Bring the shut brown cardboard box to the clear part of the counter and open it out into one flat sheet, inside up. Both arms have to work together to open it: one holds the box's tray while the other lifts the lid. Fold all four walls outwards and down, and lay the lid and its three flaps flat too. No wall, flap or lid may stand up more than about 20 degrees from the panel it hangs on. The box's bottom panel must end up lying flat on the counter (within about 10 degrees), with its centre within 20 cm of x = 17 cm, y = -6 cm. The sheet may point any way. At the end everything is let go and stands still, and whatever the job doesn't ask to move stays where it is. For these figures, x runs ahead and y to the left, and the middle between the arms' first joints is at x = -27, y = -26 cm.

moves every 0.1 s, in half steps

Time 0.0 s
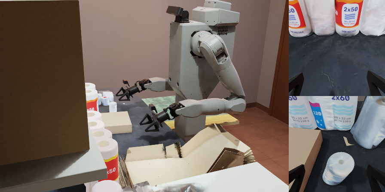C520 R451686752412536470468500595089e602677799 L498689635413538468466502594089e645675694

R486492486516478497500
R467480473531456497500 L497494501
R452468469544442497500e343506653 L497494501
R440460467552434498500e303494670 L497496501
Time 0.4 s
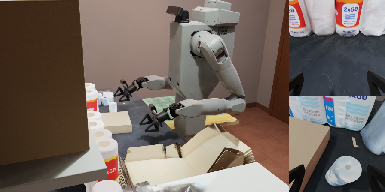C520 R449686748420543459451491587089e592678809 L498689635413538468466502594089e645675694

R438466460557426496500e269472681
R434470452564416494500e232448689
R427478454570410494500e197420691
R419482455579402493500e163390685
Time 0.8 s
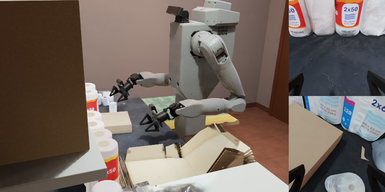C520 R445684741433552447430481569089e572677824 L498689635413538468466502594089e645675694

R412494457586394491500e141362670
R405504463595388492500e124338647
R399516473601382493500e118322617
R390526485607378493500e120312581
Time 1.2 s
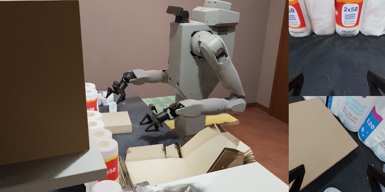C520 R442684730451561438414473542089e549672833 L498689635413538468466502594089e645675694

R384536496614372491500e125306545
R384542508615374494500e145312520
R382542525615380494500e170316504
R376546535617380494500e183322481
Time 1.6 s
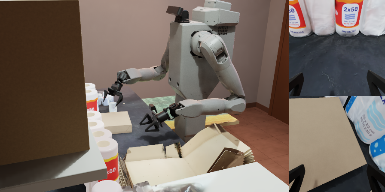C520 R440687721467570436406469515089e530666835 L498689635413538468466502594089e645675694

R376544548615386496500e209330469
R371546550618384497500e218336445
R372540559614392497500e241346438
R364544556620382498500e243348405
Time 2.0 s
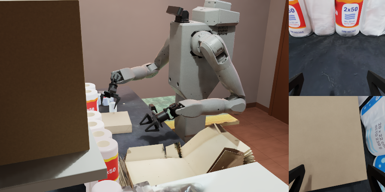C520 R437691716482579441406469487089e514660832 L498689635413538468466502594089e645675694

R357546554626374500500e244348373
R363536560617386501500e273360382
R369526565608400502500e301372392
R376516569597416504500e328384405
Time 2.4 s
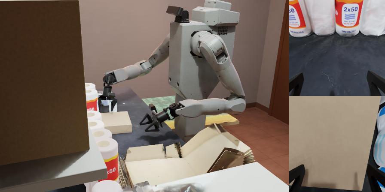C520 R433696715495589454412474459089e501653827 L498689635413538468466502594089e645675694

R384504570585430506500e353396418
R398494562573442506500e378410431
R412484555557456506500e403426445
R425478542543470505500e428442458
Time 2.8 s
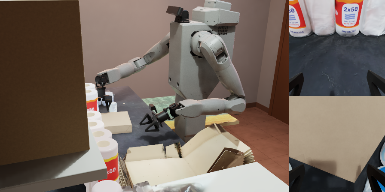C520 R425699722503598478424488436089e489646821 L498689635413538468466502594089e645675694

R441474527528482506500e451458471
R462474505511492506500e474478484
R486484493
R500496494
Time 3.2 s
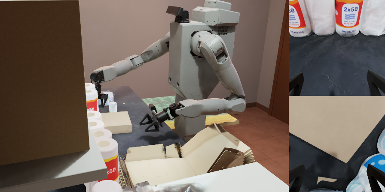C520 R419696724502599487428492431089e484641818 L498689635413538468466502594089e645675694

R502498494
R500498496
R500498496
R500498496
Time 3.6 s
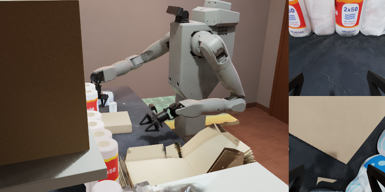C520 R419696724502599487428492431089e484641817 L498689635413538468466502594089e645675694

hold
hold
hold
hold
R499518497 L513500500501506498460
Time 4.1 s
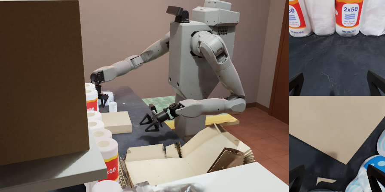C520 R419696724502599487428492431089e484642817 L498689635413538469467502594082e646675694

R500540494 L525502503500514494460
R505556491 L536504501499518491460
R512564492 L539508499499516491460
R515560488 L537508505501516492461
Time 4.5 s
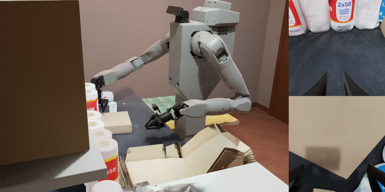C520 R419705722502599487428492431089e485644815 L503689635412542479478503597013e652672687

R516552487 L536508507501518492477
R524532487 L537506505499518491500
R535514492501502498500 L536506501498516493500
R544508497499506497500 L535506504500518494500
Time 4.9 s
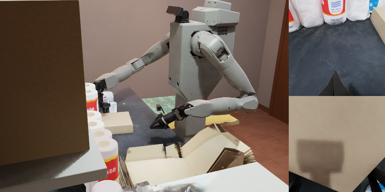C520 R423710719501599486428491431089e487647814 L510690636412546489490503599000e660668679

R546508502501508498500 L537508505501518492500
R548506503501510498500 L537506505499518491500
R550506504501510498500 L535506504499516491500
R558508492501512498500 L534506506501516492500
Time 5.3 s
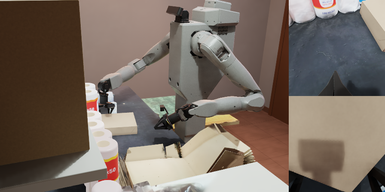C520 R431709718499599486424490436090e490649817 L516691637414550500502503600000e666662672

R565510486501514496500 L535506504501518492500
R573512476496514492500 L537504505498518493500
R578512469490514488500 L537506503498518493500e525474477
R578512463486516486500 L536506507501518492500e521478484
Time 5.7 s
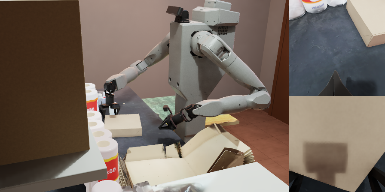C520 R442709713500598482417490446090e494653818 L523691637417554511515503599000e671657665

R578512463486518486500 L533506504499516491500
R581514460486518486500 L535506504499516491500
R579512459485518488500 L537506505498518493500
R577508458485518490500 L535506502500518494500e518478487
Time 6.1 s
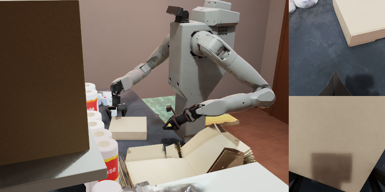C520 R455710705503596471410490458090e502659818 L529692638421558520527502596000e675652661

R581508460485518490500 L536508507501518492500e513484494
R556510476492510493500 L522504499500508496500
R557510474492510493500 L523506502500508494500
R559506468488516491500e563544485 L528506504500514494500
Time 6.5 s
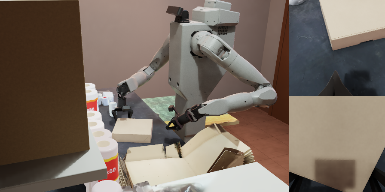C520 R464710700503593464406490468090e509665817 L533692639425560527535501594000e676651660

R550506474490510492500e559540484 L523506502500510496500e503500510
R567514469490510492500 L511506498e495516530
R573510463488514491500 L502504501
R559508473490512492500
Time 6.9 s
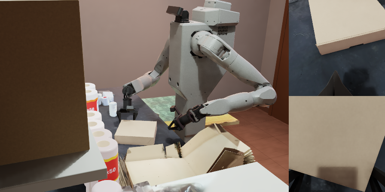C520 R473711694500590456403490478090e521672814 L536693639427561529537501593000e677651663

R557508474490508492500 Le490516522
R547504477491510495500e568532478 Le487520529
R544504478493512495500e574534474 L497500497
R539506480496506494500
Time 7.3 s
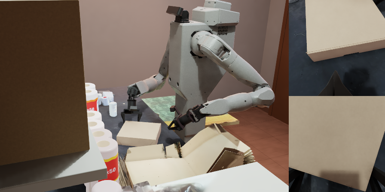C520 R480711689499587451402490485090e532677810 L536693639427561529537501593000e675653666

R539508482496502494500
R525504490495504496500 Le486520533
R524504492495506496500e552518481 Le483524541
R527506491497506497500e556520476 L496498499
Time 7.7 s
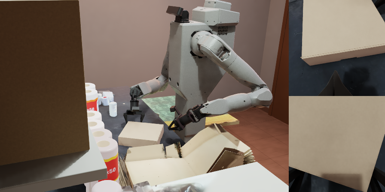C520 R483711688498586449401491489090e538680808 L536693639427562529537501593000e674655669

R531506486497504497500
R526502486495502496500
R521502491497504497500e542512479 Le484520530
R518504492e547512477 Le482522538
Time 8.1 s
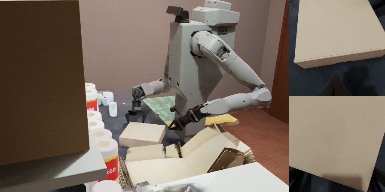C520 R486711686496585448401491492090e545682805 L536693639427562530538501592000e673656671

R521506491 L496498499
R513502494
R506502500
R504502501
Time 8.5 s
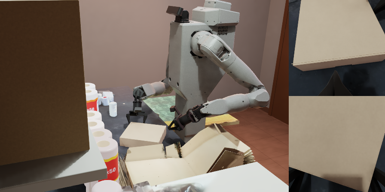C520 R487711685497585447401491492090e548683802 L536693639427561529537500593000e672658674

R506502502
R504502501
R504502501
R504502501
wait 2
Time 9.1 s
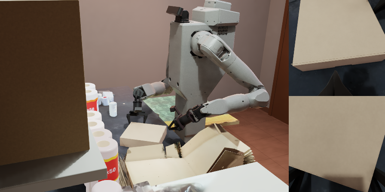C520 R488711685497585447401492492090e548683803 L536693639427562529538500593000e672658674

hold
hold
R500472511 L498518506500498500500
R501444522 L498538512500494500500
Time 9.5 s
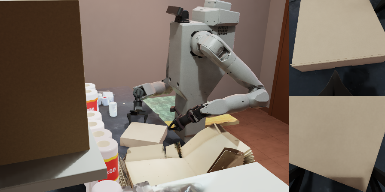C520 R489709686499585447401494491090e548683803 L536694639427562529537501593000e671658675

R495450519e509500503 L500534513
R490454509496486500500e491500495 L501536513503494499500e486514544
R491450497491474497500 L500544511500494500500e484516549
R497442486490464492492 L496552516502492501500
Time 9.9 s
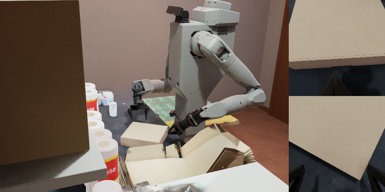C520 R492700687512582444403498477088e545682803 L535703642426562526533501594000e669660683

R471438487492466497492 L497554520503492499500
R455456473492466499485e420488462 L499552515500492500500
R451474459492466499485e421486449 L499552515500492500500e483510547
R453490448491468495485 L484544515500492500500e471518543
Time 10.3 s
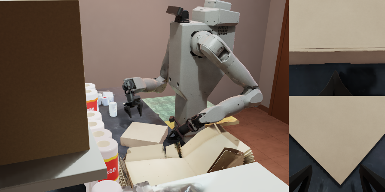C520 R487694682529578445412501453066e530679798 L535713645425563522529501596000e667662690

R457492444491466495485 L465534519502490501500
R453492442491466495485e409468445 L467514513
R455492443491466495485e404460448 L482504502
R452492450491466495485e408456449 L491502497
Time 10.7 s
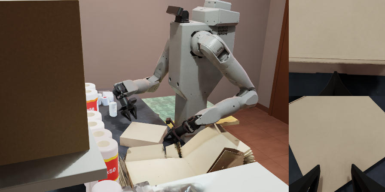C520 R483695673548572451426503432041e516675788 L530716648424562520525500597000e662665694

R449492458492472497485 L492500499
R456490463494480500485 L492500499
R478488473496488500485e451470482 L496502500e489506513
R489494477496490499485e452468493 L496502500e486506514
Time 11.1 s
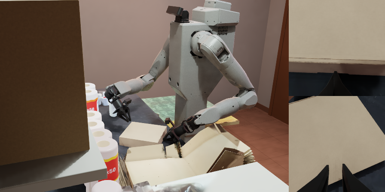C520 R479694666558568455437502422016e506669780 L529716647424562519525501597000e661666694

R480498486497490501488 L495502502
R461494490497494501491 L497500503
R473490486497492501494 L497502503
R486492480497490501500e457468490 L497500503
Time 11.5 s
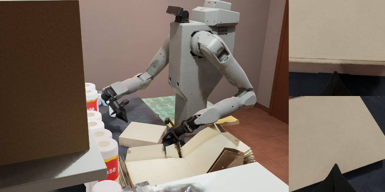C520 R475695665562567459442503418000e500665778 L529716647424562519525501597000e660666695

R489492477496490500500e452462491 L497500503
R474490484497492503500 L497502503
R466488494 L497502503
R482492496 L497502503
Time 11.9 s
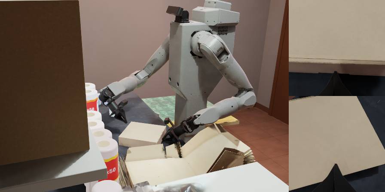C520 R473694662564566460446501416000e495661776 L528716647424562519525501597000e660666695

R493494495
R497498497
R497498497
R497498497
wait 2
R496518500
R492534505
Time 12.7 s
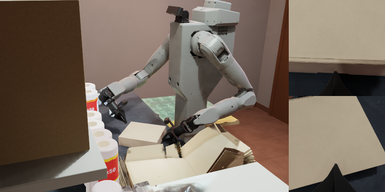C520 R473695662563566460447500415000e495661776 L528716648424562520525501597000e660666695

R493532506
R494528504e483486511
R496530505e481484512
R488526510
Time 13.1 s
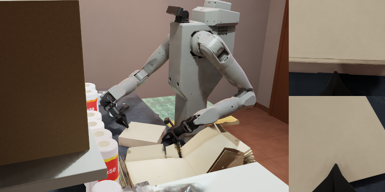C520 R475702662565566461448501415000e494660777 L528716648424562520525501597000e660666695

R474514512
R482512508
R492512504e485488507
R495514502e485486507
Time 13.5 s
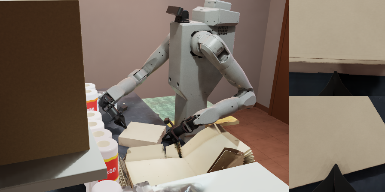C520 R473704662564566460447500415000e493659777 L528716647424562519525501597000e660667695

R492516505
R492518505
R493520506
R493520506
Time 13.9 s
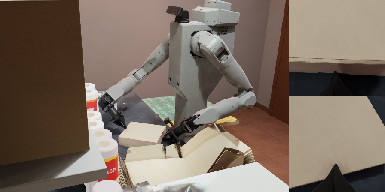C520 R472704662565565460448500415000e491658777 L528716647424562519525501597000e660667695

R493520506e494494504
R491520507e494494504
R492520505
R493520506
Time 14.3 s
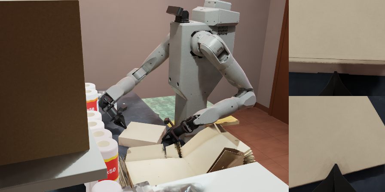C520 R472704662565565461448500414000e490657777 L528716647424562519525501597000e660667695

R493520506
R493520506
R493520506
R493520506
R493520506
R493520506
R493520506
R493520506
R489510507
R484500509
R479504509
R477512511
R481512512
R483514511e485486507
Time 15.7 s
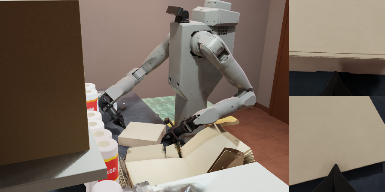C520 R471704662564565460447500415000e490656777 L528716647424562519525501597000e660667695

R488518508e485486507
R488514508
R493510506
R496508505
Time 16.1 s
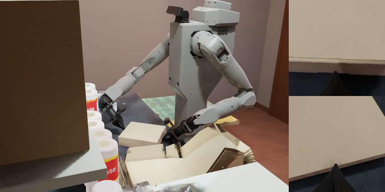C520 R469706663564566460447500415000e488655778 L528716647424562519525501597000e660667695

R497504503
R497504503
R499504504
R499504504
R499502504
R499502504
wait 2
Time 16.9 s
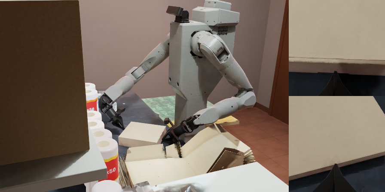C520 R469706664563566460447500415000e488655778 L528716647424562519525501597000e660667695

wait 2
R503504499 L497500501500506500500
R505504498 L492500504500510500500
R505504498 L493492502500508500500
R505502498 L494482500
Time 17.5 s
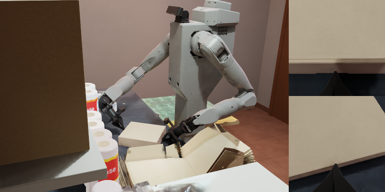C520 R469707664563567460446500416000e488655779 L528716648426563523529500596000e660667693

R505502498 L494470500
R505502498 L496458499
R507502498e491492501 L496442500
R506502500e490490503 L497434501e502498507
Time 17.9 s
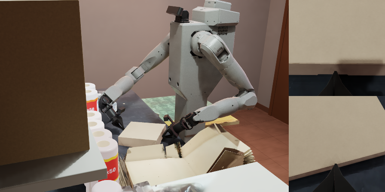C520 R469707664563566459446500416000e488654779 L528709647426563523529499596000e660667692

R502504501 L492428504e499500504
R502504501 L490430505
L488440504
L488442504
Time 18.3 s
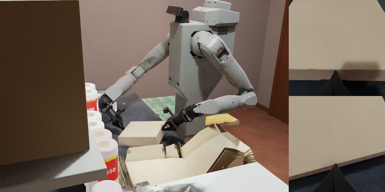C520 R469707664563567459446500416000e487654779 L527698648426563522528499596000e661666692

R499500502 L512470496500500504500
R497498503 L538496489502502507500
R497498503 L542532490
L530554498503498499500e507490533
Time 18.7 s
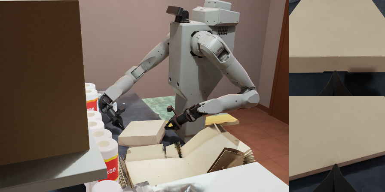C520 R469707664563567460446500416000e487654779 L532697646424560523530501595000e663664693

Re489488502 L514546503e494500534
R497498503e489488502 L504522501
R495498502 L502518501501500503500
R496498500 L501520498
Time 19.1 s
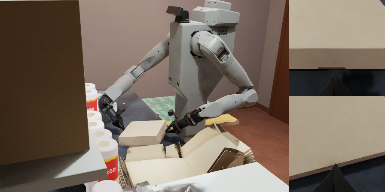C520 R469707663563567460447500415000e486653779 L533702647423559524529500596000e663664697

R496498499 L501522496
L501518496
L499514497
L498514499501500503500
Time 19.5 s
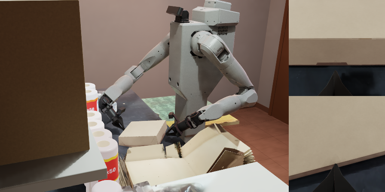C520 R469707664563567460447500415000e486653779 L533706646423559524530500596000e662664697

L498514499
L501512498
L500506500
hold
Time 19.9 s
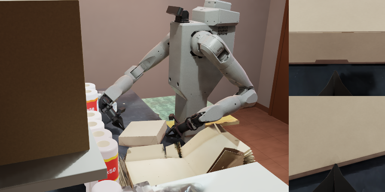C520 R469707664563567460447500415000e486653779 L533708646422558524530500595000e662665698

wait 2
R500496500 L496510500
R500492500 L491520501
R503494499 L486524503
R505496498 L484520503
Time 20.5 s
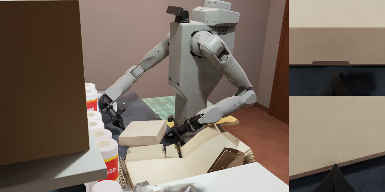C520 R469707664563566460447500415000e486653780 L532712647422558524529499596000e660666698

R503498497 L479512505
R503500499 L475504505
L482486504
L492470499
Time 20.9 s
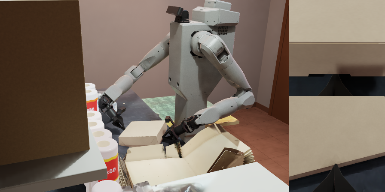C520 R470707664563567460447500415000e486653780 L528712648423558524529499596000e658667697

L498462499
L497456501
L492450504
L486442508
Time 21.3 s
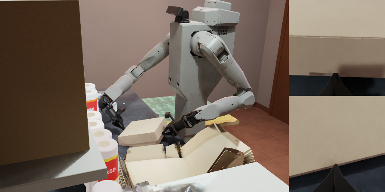C520 R469707664563567460446500416000e486652780 L527704647423559523528499596000e658667697

Re492492499 L479430509
Re492492499 L475422510
L478442507
R503498497 L478444507
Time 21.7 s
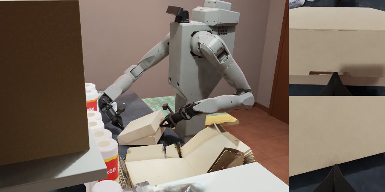C520 R468707664562568460446500416000e485651781 L524692648422558523528499596000e657669695

R505498498 L478438509
R505500498 L480448508
R503498497 L473442509
L470440512
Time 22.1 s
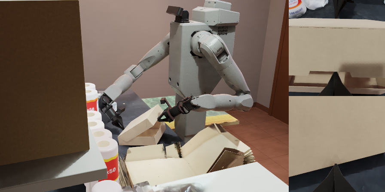C520 R468706664563567460446500416000e485651780 L520683650423559523528499596000e654671692

L475452510
L471450510
R498500499 L472456511
R496500500 L471456510
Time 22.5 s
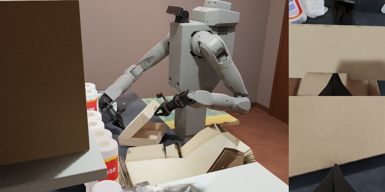C520 R469706664563566460447500415000e485651780 L515674652422558524528498596000e649674688

R495500502 L480466503
R492498504 L484476503
R492498504 L483482505e474512501
R492500504 L483478506e471514504
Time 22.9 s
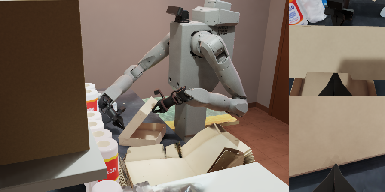C520 R470706664563566460447500415000e485651780 L511670652423559524529500596000e645676685

R495500502 L483478505
R495498502 L488482504
L490484505
L490484505e478508509
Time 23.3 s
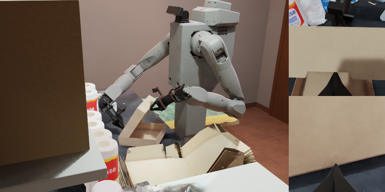C520 R470706664563566460447500415000e485651780 L509668653422558524529499596000e641678685

L490484505e474510514
L489486502
L495490502
Re494492500 L499494502
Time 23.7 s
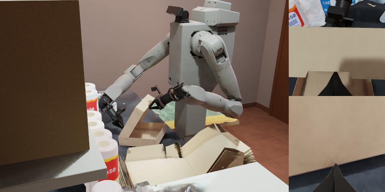C520 R470706664563566460447500415000e485651780 L508666654422558524529499596000e638679686

Re494492500
hold
hold
hold
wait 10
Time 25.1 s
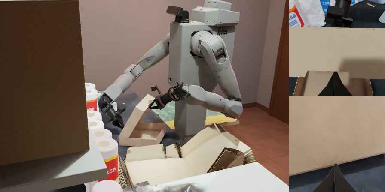C520 R469706664563567460447500415000e483650780 L508666654422558524529499596000e639678687

R488474504500492506500 L545514500498500493534
R477450511500484513500 L592528500494500487534
R486428508498480516500 L609558523494500481525
R503420503498482518500 L602582548496500477506e607434580
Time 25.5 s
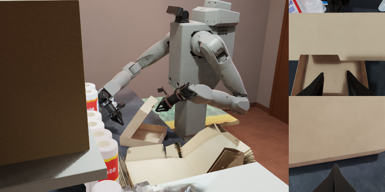C520 R468697665561571466455496411000e480646781 L520671655426564522529501596032e650673691

R524426505498482516500 L586594566496500477500e593430594
R530432507499480515500 L579598574497498480500e584426597
R531438509501480515500 L568604581497500480500e574428583
R530436507500482517500e470456512 L560606575498500478500e561434565
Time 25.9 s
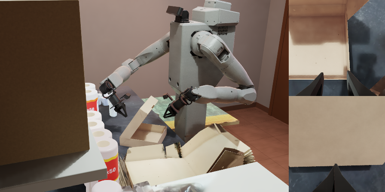C520 R474684666558577474469492405000e476640784 L533687669435573519530502595033e663662705

R528430504498482516500e466450511 L511604557499500478500
R523426506498482516500 L464600534494498481500
R522426504498482516500 L441578516495498492500
R528430506498480516500 L447560510
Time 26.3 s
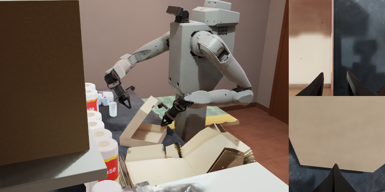C520 R480670667552583481483488402000e470631785 L527705676443580518530500595033e660664707

R530432500498480516500e470442495 L470544500500498500487
R532432501500482517500e467434492 L480530508501500498487
R532430495499482519500 L490516503500500500473
R533426487498480518500 L496506500500500500481
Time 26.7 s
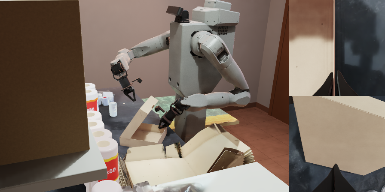C520 R486658668545589487497487401000e465621783 L524710677443580518530500595004e656666708

R540438479498480516500e475438463 L503504499500498500493
R550444467498480516500e477430453 L502504501
R553448460498480518500 L513506488501506498500
R552450451496480518500 L524506475500514500500
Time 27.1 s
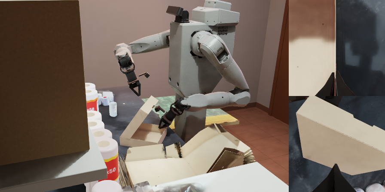C520 R494649663536593491511486402000e461610774 L525710676443580520532499595002e656666706

R554466447498478516500e492442424 L535506457498522499498
R556478446498478516500e495434421 L540506449496526499498
R552482440498478518500 L546504445498530499498
R550480433498478518500 L546506438498532499498
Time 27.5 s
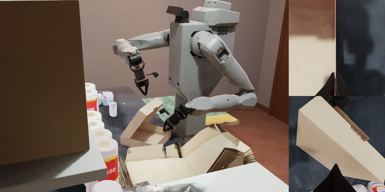C520 R503645653526596494525488404000e461600760 L532710666447579530549500587002e661666690

R550492433498480516500 L548506434499534497498
R553500437499478515500e518452411 L544506433498534499498
R551502438501478515500e521450414 L541506430496534499498
R545494436499480519500 L538506433498532499498
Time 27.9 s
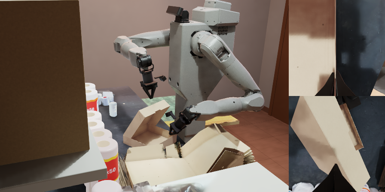C520 R512646641516599498539491408000e465594744 L541710654456579542569500573002e665663672

R549488431496480516500 L534506436498530499498
R554498435499478515500 L530506436496526499498
R551504438500478517500 L522506446497522497498
R553502437500478517500 L518506451499520497498
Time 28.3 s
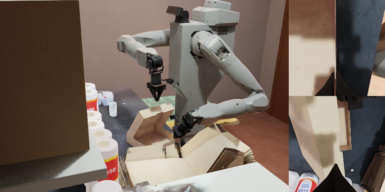C520 R520646629506600498552495415000e471590730 L546710644464579549581500559002e666660659

R538498461498486510500 L509504471498510499498e494498476
R519498484499494504500 L504504484e497502497
L501504496
R493500502 L502504501
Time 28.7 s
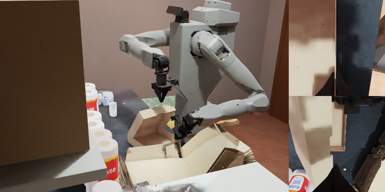C520 R524645625503600497556496417000e475588724 L547710641466580550583500556002e665660656

R497500501
L501504498
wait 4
R505526491
R511550483
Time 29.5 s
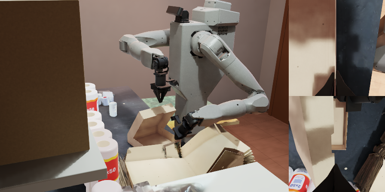C520 R523647624501600497555497417000e475590723 L547710641466580550583500556002e665660656

R516568480
R528570481
R527564480e526564482
R520564482e526572486
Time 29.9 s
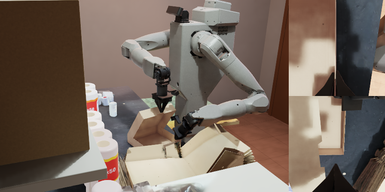C520 R525660620501600497556497417000e479598720 L547710641466580550583500556002e665660656

R517574494
R512574502
R495540519e500552523
R480508535e485544541
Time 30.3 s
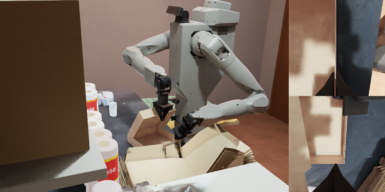C520 R527670621501600497557497418000e480607722 L547710641466580550583500556002e665660656

R470478553
R451466563
R448458560
R446462559
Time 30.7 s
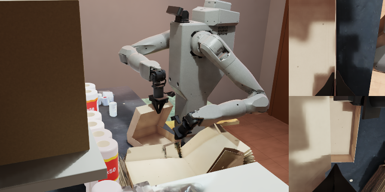C520 R520664632503600497557496418000e474607732 L547710641466580550583500556002e665660656

R455470554
R454474555
R452476561
R453480559
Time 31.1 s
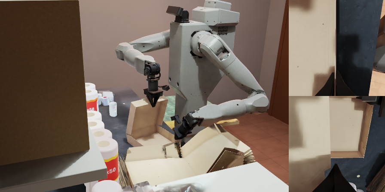C520 R513658642503600496557495418000e467604743 L547710641466580550583500556002e665660656

R450484560
R454486562e471468566
R455488558e472466564
R451490559
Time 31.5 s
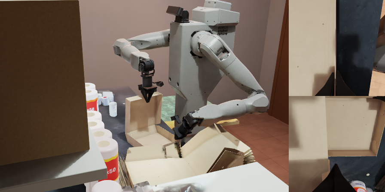C520 R505656653503600497556496418000e462600756 L547710641466580550583500556002e665660656

R452492561
R456498561
R456502561
R456506562
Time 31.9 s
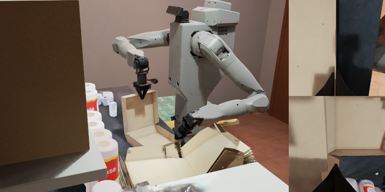C520 R497655665503600497556496418000e459598768 L547710641466580550583500556002e665660656

R457508559
R456514561
R456518561
R461518558
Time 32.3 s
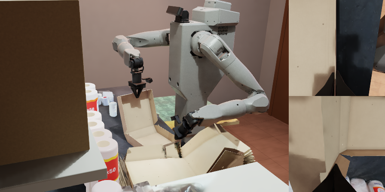C520 R489658676502600497556497418000e458599782 L547710641466580550583500556002e665660656

R460522558
R461528558e510530570
R467532556e512536566
R470542559
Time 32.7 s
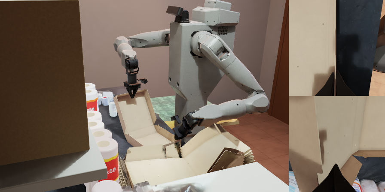C520 R481663686502600497556496417000e460602794 L547710641466580550583500556002e665660656

R468542557
R468538552
R468542552e522538557
R470548551e526548557
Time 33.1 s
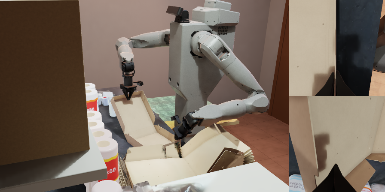C520 R474669695501600496557496418000e462606804 L547710641466580550583500556002e665660656

R478554549
R493566530
R502570505
R511562493e518558492
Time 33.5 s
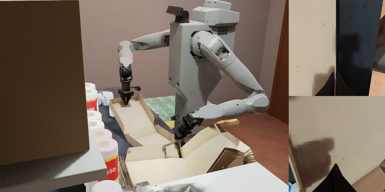C520 R471681700501600497555497417000e466614809 L547710641466580550583500556002e665660656

R528558476e519564477
R537560464
R535552464
R537546458
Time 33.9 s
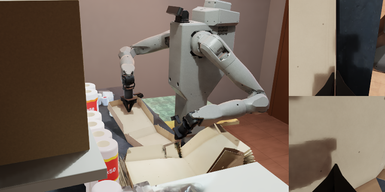C520 R476691695502600498556497417000e468623804 L547710641466580550583500556002e665660656

R534546455e519554456
R530540460e519552460
R542550460
R539554457
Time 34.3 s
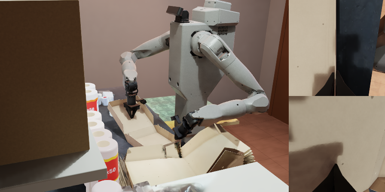C520 R480699688502600498556497417000e471632796 L547710641466580550583500556002e665660656

R530540458
R535540457e523546460
R534548459e529550462
R529540474
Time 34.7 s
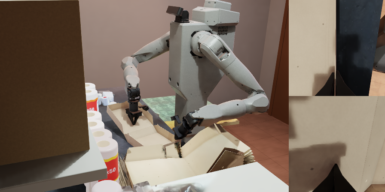C520 R485707680501600497556497417000e475638789 L547710641466580550583500556002e665660656

R519530494
R502526505
R490528515
R487528523e516518521
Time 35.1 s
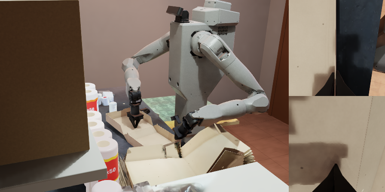C520 R486712680502600496557496418000e476641789 L547710641466580550583500556002e665660656

R487524523e517520523
R494526523
R497516514
R495518513
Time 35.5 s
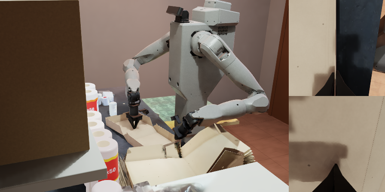C520 R484714682503600496556495418000e478643791 L547710641466580550583500556002e665660656

R492520516
R491522518
R490524520
R490524520
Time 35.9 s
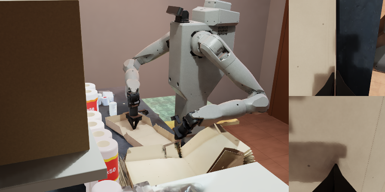C520 R484715682503600495557494418000e478643792 L547710641466580550583500556002e665660656

R491524518
R491524518e514514509
R493522519e512514509
R494518517
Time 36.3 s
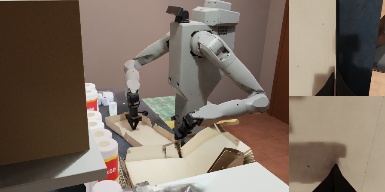C520 R484717683503600495557494418000e479645793 L547710641466580550583500556002e665660656

R494514515
R494514515
R494514515
R494514517
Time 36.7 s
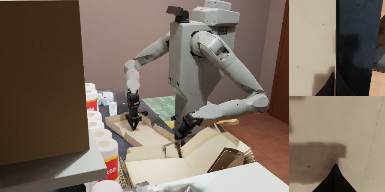C520 R483717683503600495557494418000e479645793 L547710641466580550583500556002e665660656

R494512515
R497508514
R499506508
R500504506
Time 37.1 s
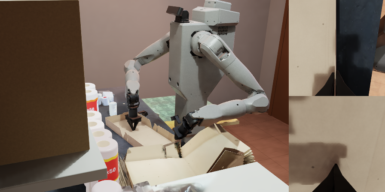C520 R483718684503600496556495418000e480645793 L547710641466580550583500556002e665660656

R500504504
R501502503
R501502503
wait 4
R514470520 L502502501495500507498
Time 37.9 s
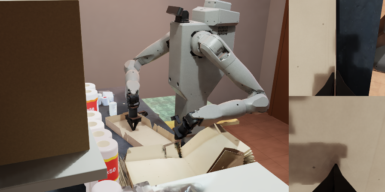C520 R483718686502600498556497417000e480645795 L547710641466580550583500556002e665660657

R526438539 L504502501491500514498
R544442555 L506500502486500520498
R549460559492500499500 L509502505485500524498
R559476558494500500500 L509502505481498527498e529490577
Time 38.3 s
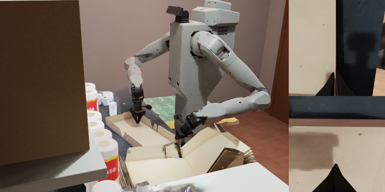C520 R490712700501600499556499417000e480642807 L547710642455579542582518554002e670658664

R572486559 L511502506481498527498e525492588
R573488540495500496500 L512504509483498528498
R563484521492500497500 L512504509483498528498
R548494509492498499500 L512504509484498526498e513490586
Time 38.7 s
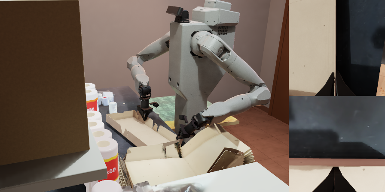C520 R502712711501600500555499417000e485643817 L549711643439573531576542550002e675655679

R547506507492498497500e527520520 L512506507485498522498e500496592
R541520505495498496500e530526516 L512506509488496521498
R540528502496500494500 L510504508490496520498
R530520494495500496500 L508502507498498510498e484504560
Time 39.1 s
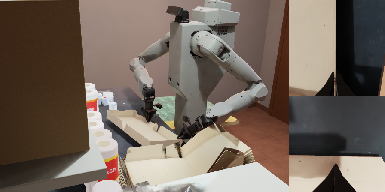C520 R508717715501600500556500417000e489647820 L550712643428566523568558545002e675654693

R516512487492500497500 L507502505e474516552
R506502483492498497500 L502500505
R506500483493498495500
R476464489495500496500e495490509
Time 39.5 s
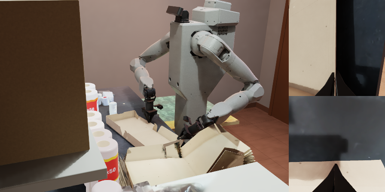C520 R509718715502600500556499417000e490646822 L550712643428565523567559545002e672656700

R448430496494500498500e482468519 L503500503
R406438506494500500500 L503500503e483510523
R377460504490500503500 L503502503e479512528
R365478508493502502500 L501502503
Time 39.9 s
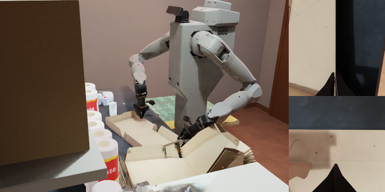C520 R492712720503600500556498417000e487640827 L550711643428565523567558546002e670658702

R371482510
R385482522 L500502504
R393478535493500502500 Le484508520
R423480542 Le483508522
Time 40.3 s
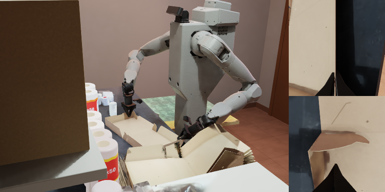C520 R472712728504600499555497417000e486633833 L550711643428565523567558546002e669658703

R446482537
R462494527
R463504525
R463514520e494480511
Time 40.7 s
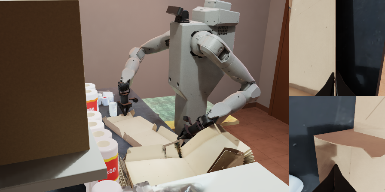C520 R465715736504600498555496417000e487629839 L550711643428565524567558546002e668659704

R472522513e492484504
R479512499
R500500500500500500500 L500500500
R500500500500500500500
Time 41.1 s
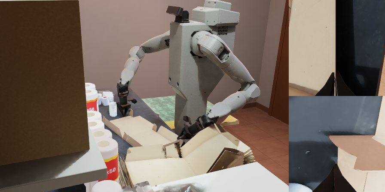C520 R463718741504600500555497416000e487628840 L550712643428565524567558546002e668659704

hold
R498498495
R498498495
R498498495
R498498495
R498498495
R498498495
R498498495
R507480492495498502500
R516464491490498505500
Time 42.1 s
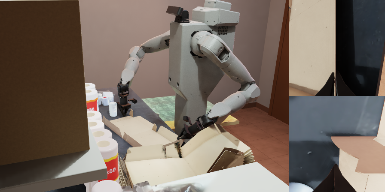C520 R464717742502600501556499417000e487628840 L550712643428565524567558546002e668659704

R532450454491498501500
R539444412492500499500
R526456367490498498500
R511466344488496498500e445522394
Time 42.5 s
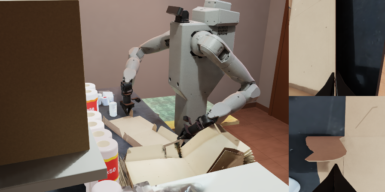C520 R470713731503600501555500416000e485629834 L550712643428565524567558546002e668659704

R487476350489496500500e446520386
R477476355491498501500
R478478358491498501500
R483480355492498499500
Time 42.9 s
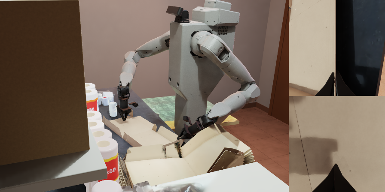C520 R465713710502600502555500417000e477634814 L550712643428565524567558546002e668659704

R485478351490498498500
R484478353490498498500
R467476364492498499500
R452476376492498499500e477482389
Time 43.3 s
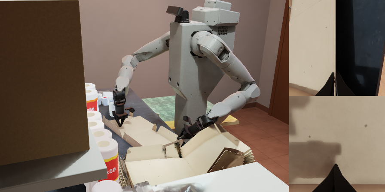C520 R459714688502600501555500416000e474636794 L550712643428565524567558546002e668659704

R447474401492498499500e476472414
R447468423491498501500
R458484440492498499500
R464498448492498499500
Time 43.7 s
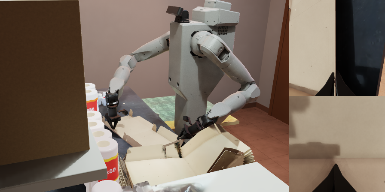C520 R449714678502600500556498417000e471634782 L550712643428565524567558546002e667659704

R470508455494500500500
R481514459494500500500e497492461
R492510463494498500500e495488468
R499504468494498498500
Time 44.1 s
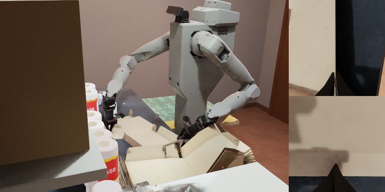C520 R444718678501600502556502417000e471634777 L550712643428565524567558546002e667659704

R500500500500500500500
R500500500500500500500
R511498483495496496500
R508498484495498496500
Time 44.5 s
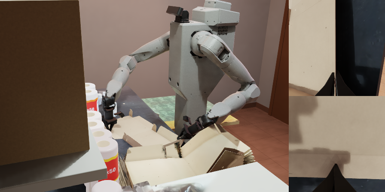C520 R444718680500600505557504418000e471634778 L550712643428565524567558546002e667659704

R508498484
R508498484
R507498486
R507498486
R507498486
R507498486
R507498486
R535468485486502497500
R565438486477504494500
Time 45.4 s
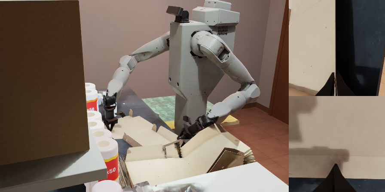C520 R448716679500600502556501417000e471634779 L550712643428565524567558546002e667659704

R592442470481502493500
R592460453490500498500
R603474429492498497500
R623474411489494494500
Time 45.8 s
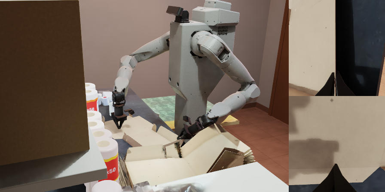C520 R463711675501600499554499416000e472635782 L550712643428565524567558546002e667659704

R611478402491496495500
R596480397492498497500 Le492504510
R584480388492498497500 Le492504510
R584480384491496497500
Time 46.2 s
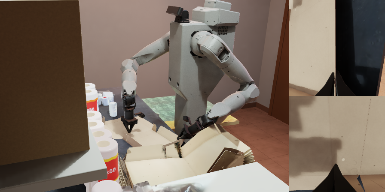C520 R479711660501600498555498416000e476639768 L550712643428565524567558546002e666659705

R580482382491496495500e540524404
R578482382493498495500e546524400
R577486379493498495500
R574482376491498497500
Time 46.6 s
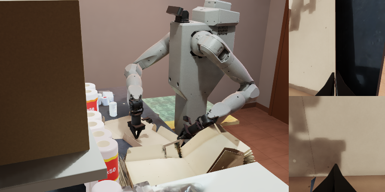C520 R490712642502600499555498416000e484642750 L550712643428565524567558546002e666659705

R538478380491498497500
R508480386493498495500
R478480411494498498500
R464474429492500499500
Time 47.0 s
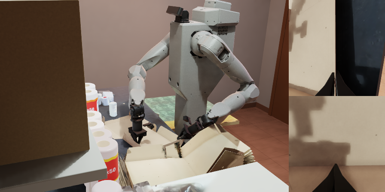C520 R490713626502600499555498417000e491641734 L550712643428565524567558546002e666659705

R459484442492500497500
R459496449492500497500
R467508456494500500500
R479512460494500500500
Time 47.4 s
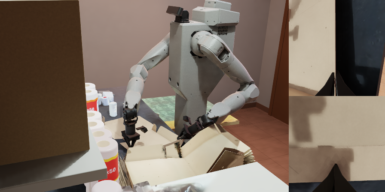C520 R481717621503600498555497416000e494638728 L550712643428565524567558546002e666659705

R494508466494498500500
R503504469494498498500
R506496472492500497500
R508496473491502497500
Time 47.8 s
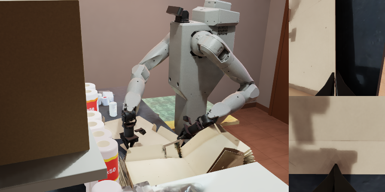C520 R480718619501600500557499418000e495638725 L550712643428565524567558546002e666659705

R543460475479502488500
R574428474468502482500
R606438486466500477500
R611466488467500479500
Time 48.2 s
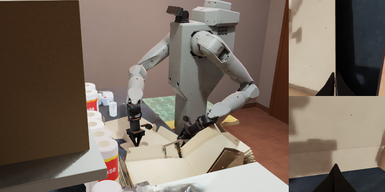C520 R493710617510598483555480419000e492641734 L550712643428565524567558546002e666659705

R626488489468500477500
R634492490469498476500
R623486467469498476500
R606482443470500478500
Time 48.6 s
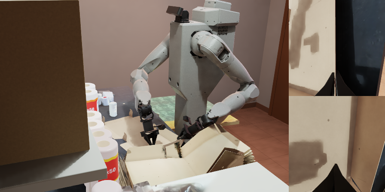C520 R515712616523591466550459424000e495650741 L550712643428565524567558546002e666659705

R576480434479502488500
R562474429488500493500
R550480429491498495500
R542490432493498495500
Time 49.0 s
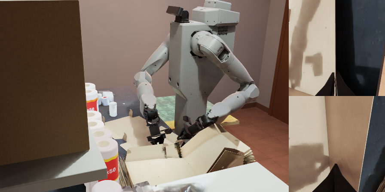C520 R523715607525589463549455425000e501652735 L550712643428565524567558546002e666659705

R535498440491500497500
R536506449491500497500
R533504463491500495500
R526500471493498495500
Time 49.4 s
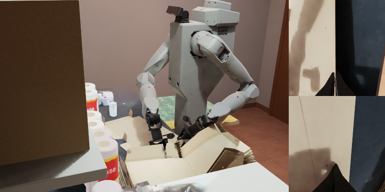C520 R526718602525589462549455426000e506652730 L550712643428565524567558546002e666659705

R522492476493498495500 L500500500500500500523
R521490478493500495500 L500500500500500500523
R500500500500500500500 L500500500500500500517
R500500500 L500500500500500500500
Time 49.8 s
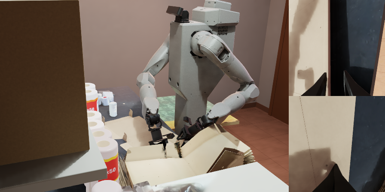C520 R526718602525589463550455426000e506652729 L551713644430567525569556546024e666659705

hold
R505498498
R506496496 L497496497
R506496496 L497496497
R506496496 L497496497
R503496497 L498496499
R505496498
R506496496
R503498497
R504462518503498503500 L520474499
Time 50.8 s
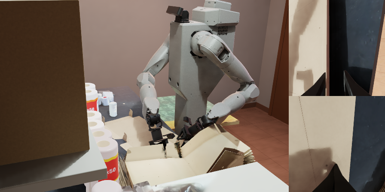C520 R526718603523590464550457425000e505651730 L552713645430567525569555546024e667658706

R503428539510498508500 L540450500
R497434554511500506500 L549442505498500499540
R487450553506502507500 L544450514501502498540
R488468551502502505500 L534458517503502499540e515472533
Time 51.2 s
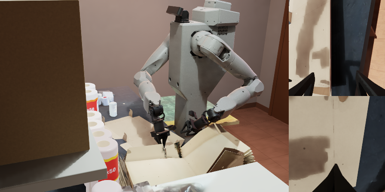C520 R527711615518595474554469422000e500651736 L560703645430567525570555546064e674651708

R491480559504502506500 L533456514500500500532e509476540
R496484563507500505500 L533452514499498502520
R497482554505500504500 L532454518502500501507
R495480554503502503500 L538458512
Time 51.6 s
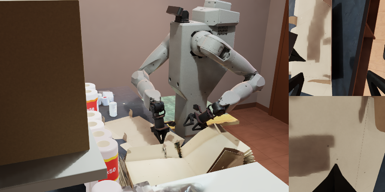C520 R526711630514597482555477420000e495653745 L567694647430567525569555546088e677646715

R493480559504502506500 L538456514e488484555
R494482556504500506500 L529454513
R494484556505500504500 L513474511
R494480557505502504500e488506545 L502490505
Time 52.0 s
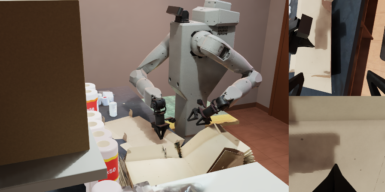C520 R526711644509599490556487419000e492653754 L571687649430567525569555547088e675643723

R493480555504502506500e488504543
R515486552505502504500
R533486549507500505500 Le491504507
R539486538505498504500 Le491506507
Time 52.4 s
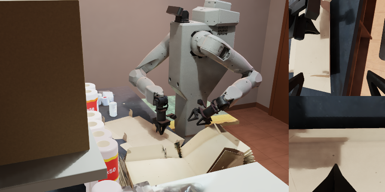C520 R528711657503600498556497418000e491654760 L572688649431568525570554546088e675644723

R544486525
R547484517494502498500 L496498500
R544496519494502498500
R537506516
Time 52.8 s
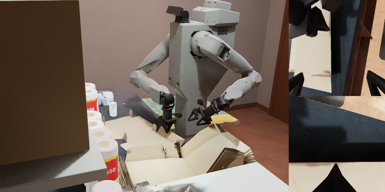C520 R537711662502600498557498418000e492657763 L572687649430567525570555546088e674644723

R527506508
R521506501495500496500
R515506499495500496500
R514506497495502496500
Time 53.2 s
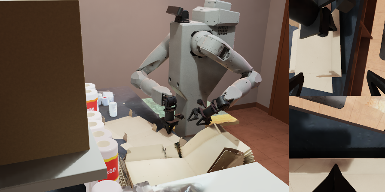C520 R540715665501600498557498418000e494658764 L572687649430567525570555546088e674644723

R514504497
R513502494
R511500493
R507496492
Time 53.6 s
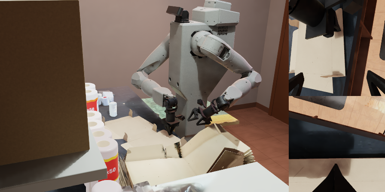C520 R541717666502600498557498418000e495660765 L572687649430567525570555546089e674644723

R505496491e515512506
R506498489e517514506
R510500491
R507498492
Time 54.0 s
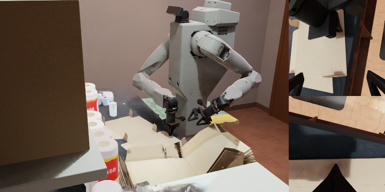C520 R542718666502600498556498417000e497661766 L572687649430567525570555546089e674644723

R504492489
R504492489
R504492489
R504492489
R504490489
R503492491
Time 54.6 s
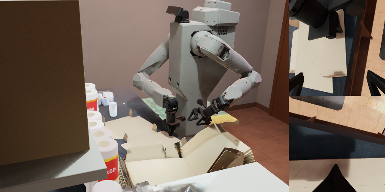C520 R542718665503600497556496417000e497661766 L572687649430567525570555546089e674644723

R500494496
R499496497
R499496497
R499496497
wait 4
R488454491495502496500
R478408485488506491500
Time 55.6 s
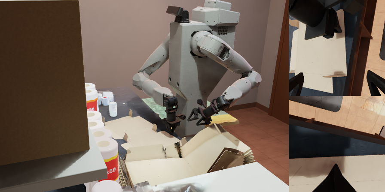C520 R543713664507600495555492417000e496661767 L572687649430567525570555546089e674644723

R453390476485508490540
R434400478486508493540
R416426480488510491540e444450518
R403440479486508491540e442446523
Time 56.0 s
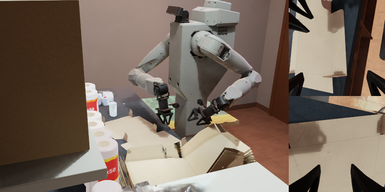C520 R532694659515597484549478416051e489654770 L572687649430567525570555546089e674644723

R401450478489508496540
R411462482491508497531
R431470485492506493514
R460484494498504495500
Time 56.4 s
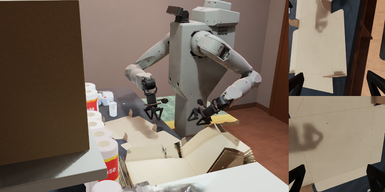C520 R516685655518595476544470415088e482648773 L572687649430567525570555546089e674644723

R456482492497504497500e480478508
R444472484493504495500e478474507
R432466483491506495500
R442476489494506498500
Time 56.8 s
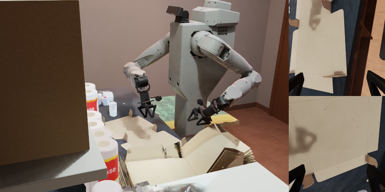C520 R506680652521593471540465415088e479645774 L572687649430567525570555546089e674644723

R460484494496504499500
R468488495497502497500
R469486493495502496500
R466488494
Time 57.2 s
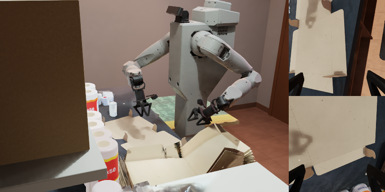C520 R500678651523592468539462416088e478643775 L572687649430567525570555546089e674644723

R472490496498504499500
R481492495
R484492496
R482492496498502499500
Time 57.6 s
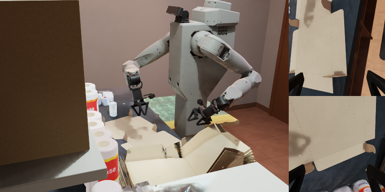C520 R497676650523592467537461416088e477642775 L572687649430567525570555546089e674644723

R482490496
R482492496498502499500
R487496500
R492498499
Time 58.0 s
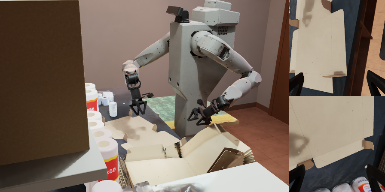C520 R495675649523591466536459416088e477642775 L572687649430567525570555546089e674644723

R496500500
R496500500
R496500500
hold
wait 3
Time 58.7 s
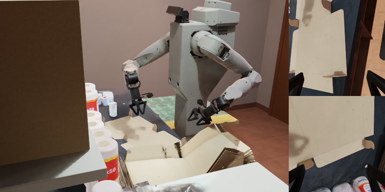C520 R494675649523591466536459416088e477641775 L572687649430567525570555546089e674644723

hold
hold
hold
hold
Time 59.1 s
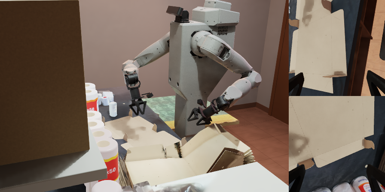C520 R494675649523591466536459416088e477641775 L572687649430567525570555546089e674644723

hold
hold
hold
hold
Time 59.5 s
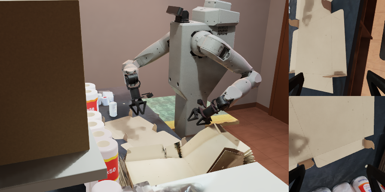C520 R494675649523591466536459416088e477641775 L572687649430567525570555546089e674644723

hold
hold
hold
hold
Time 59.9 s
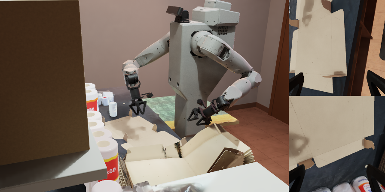C520 R494675649523591466536459416088e477641775 L572687649430567525570555546089e674644723

done
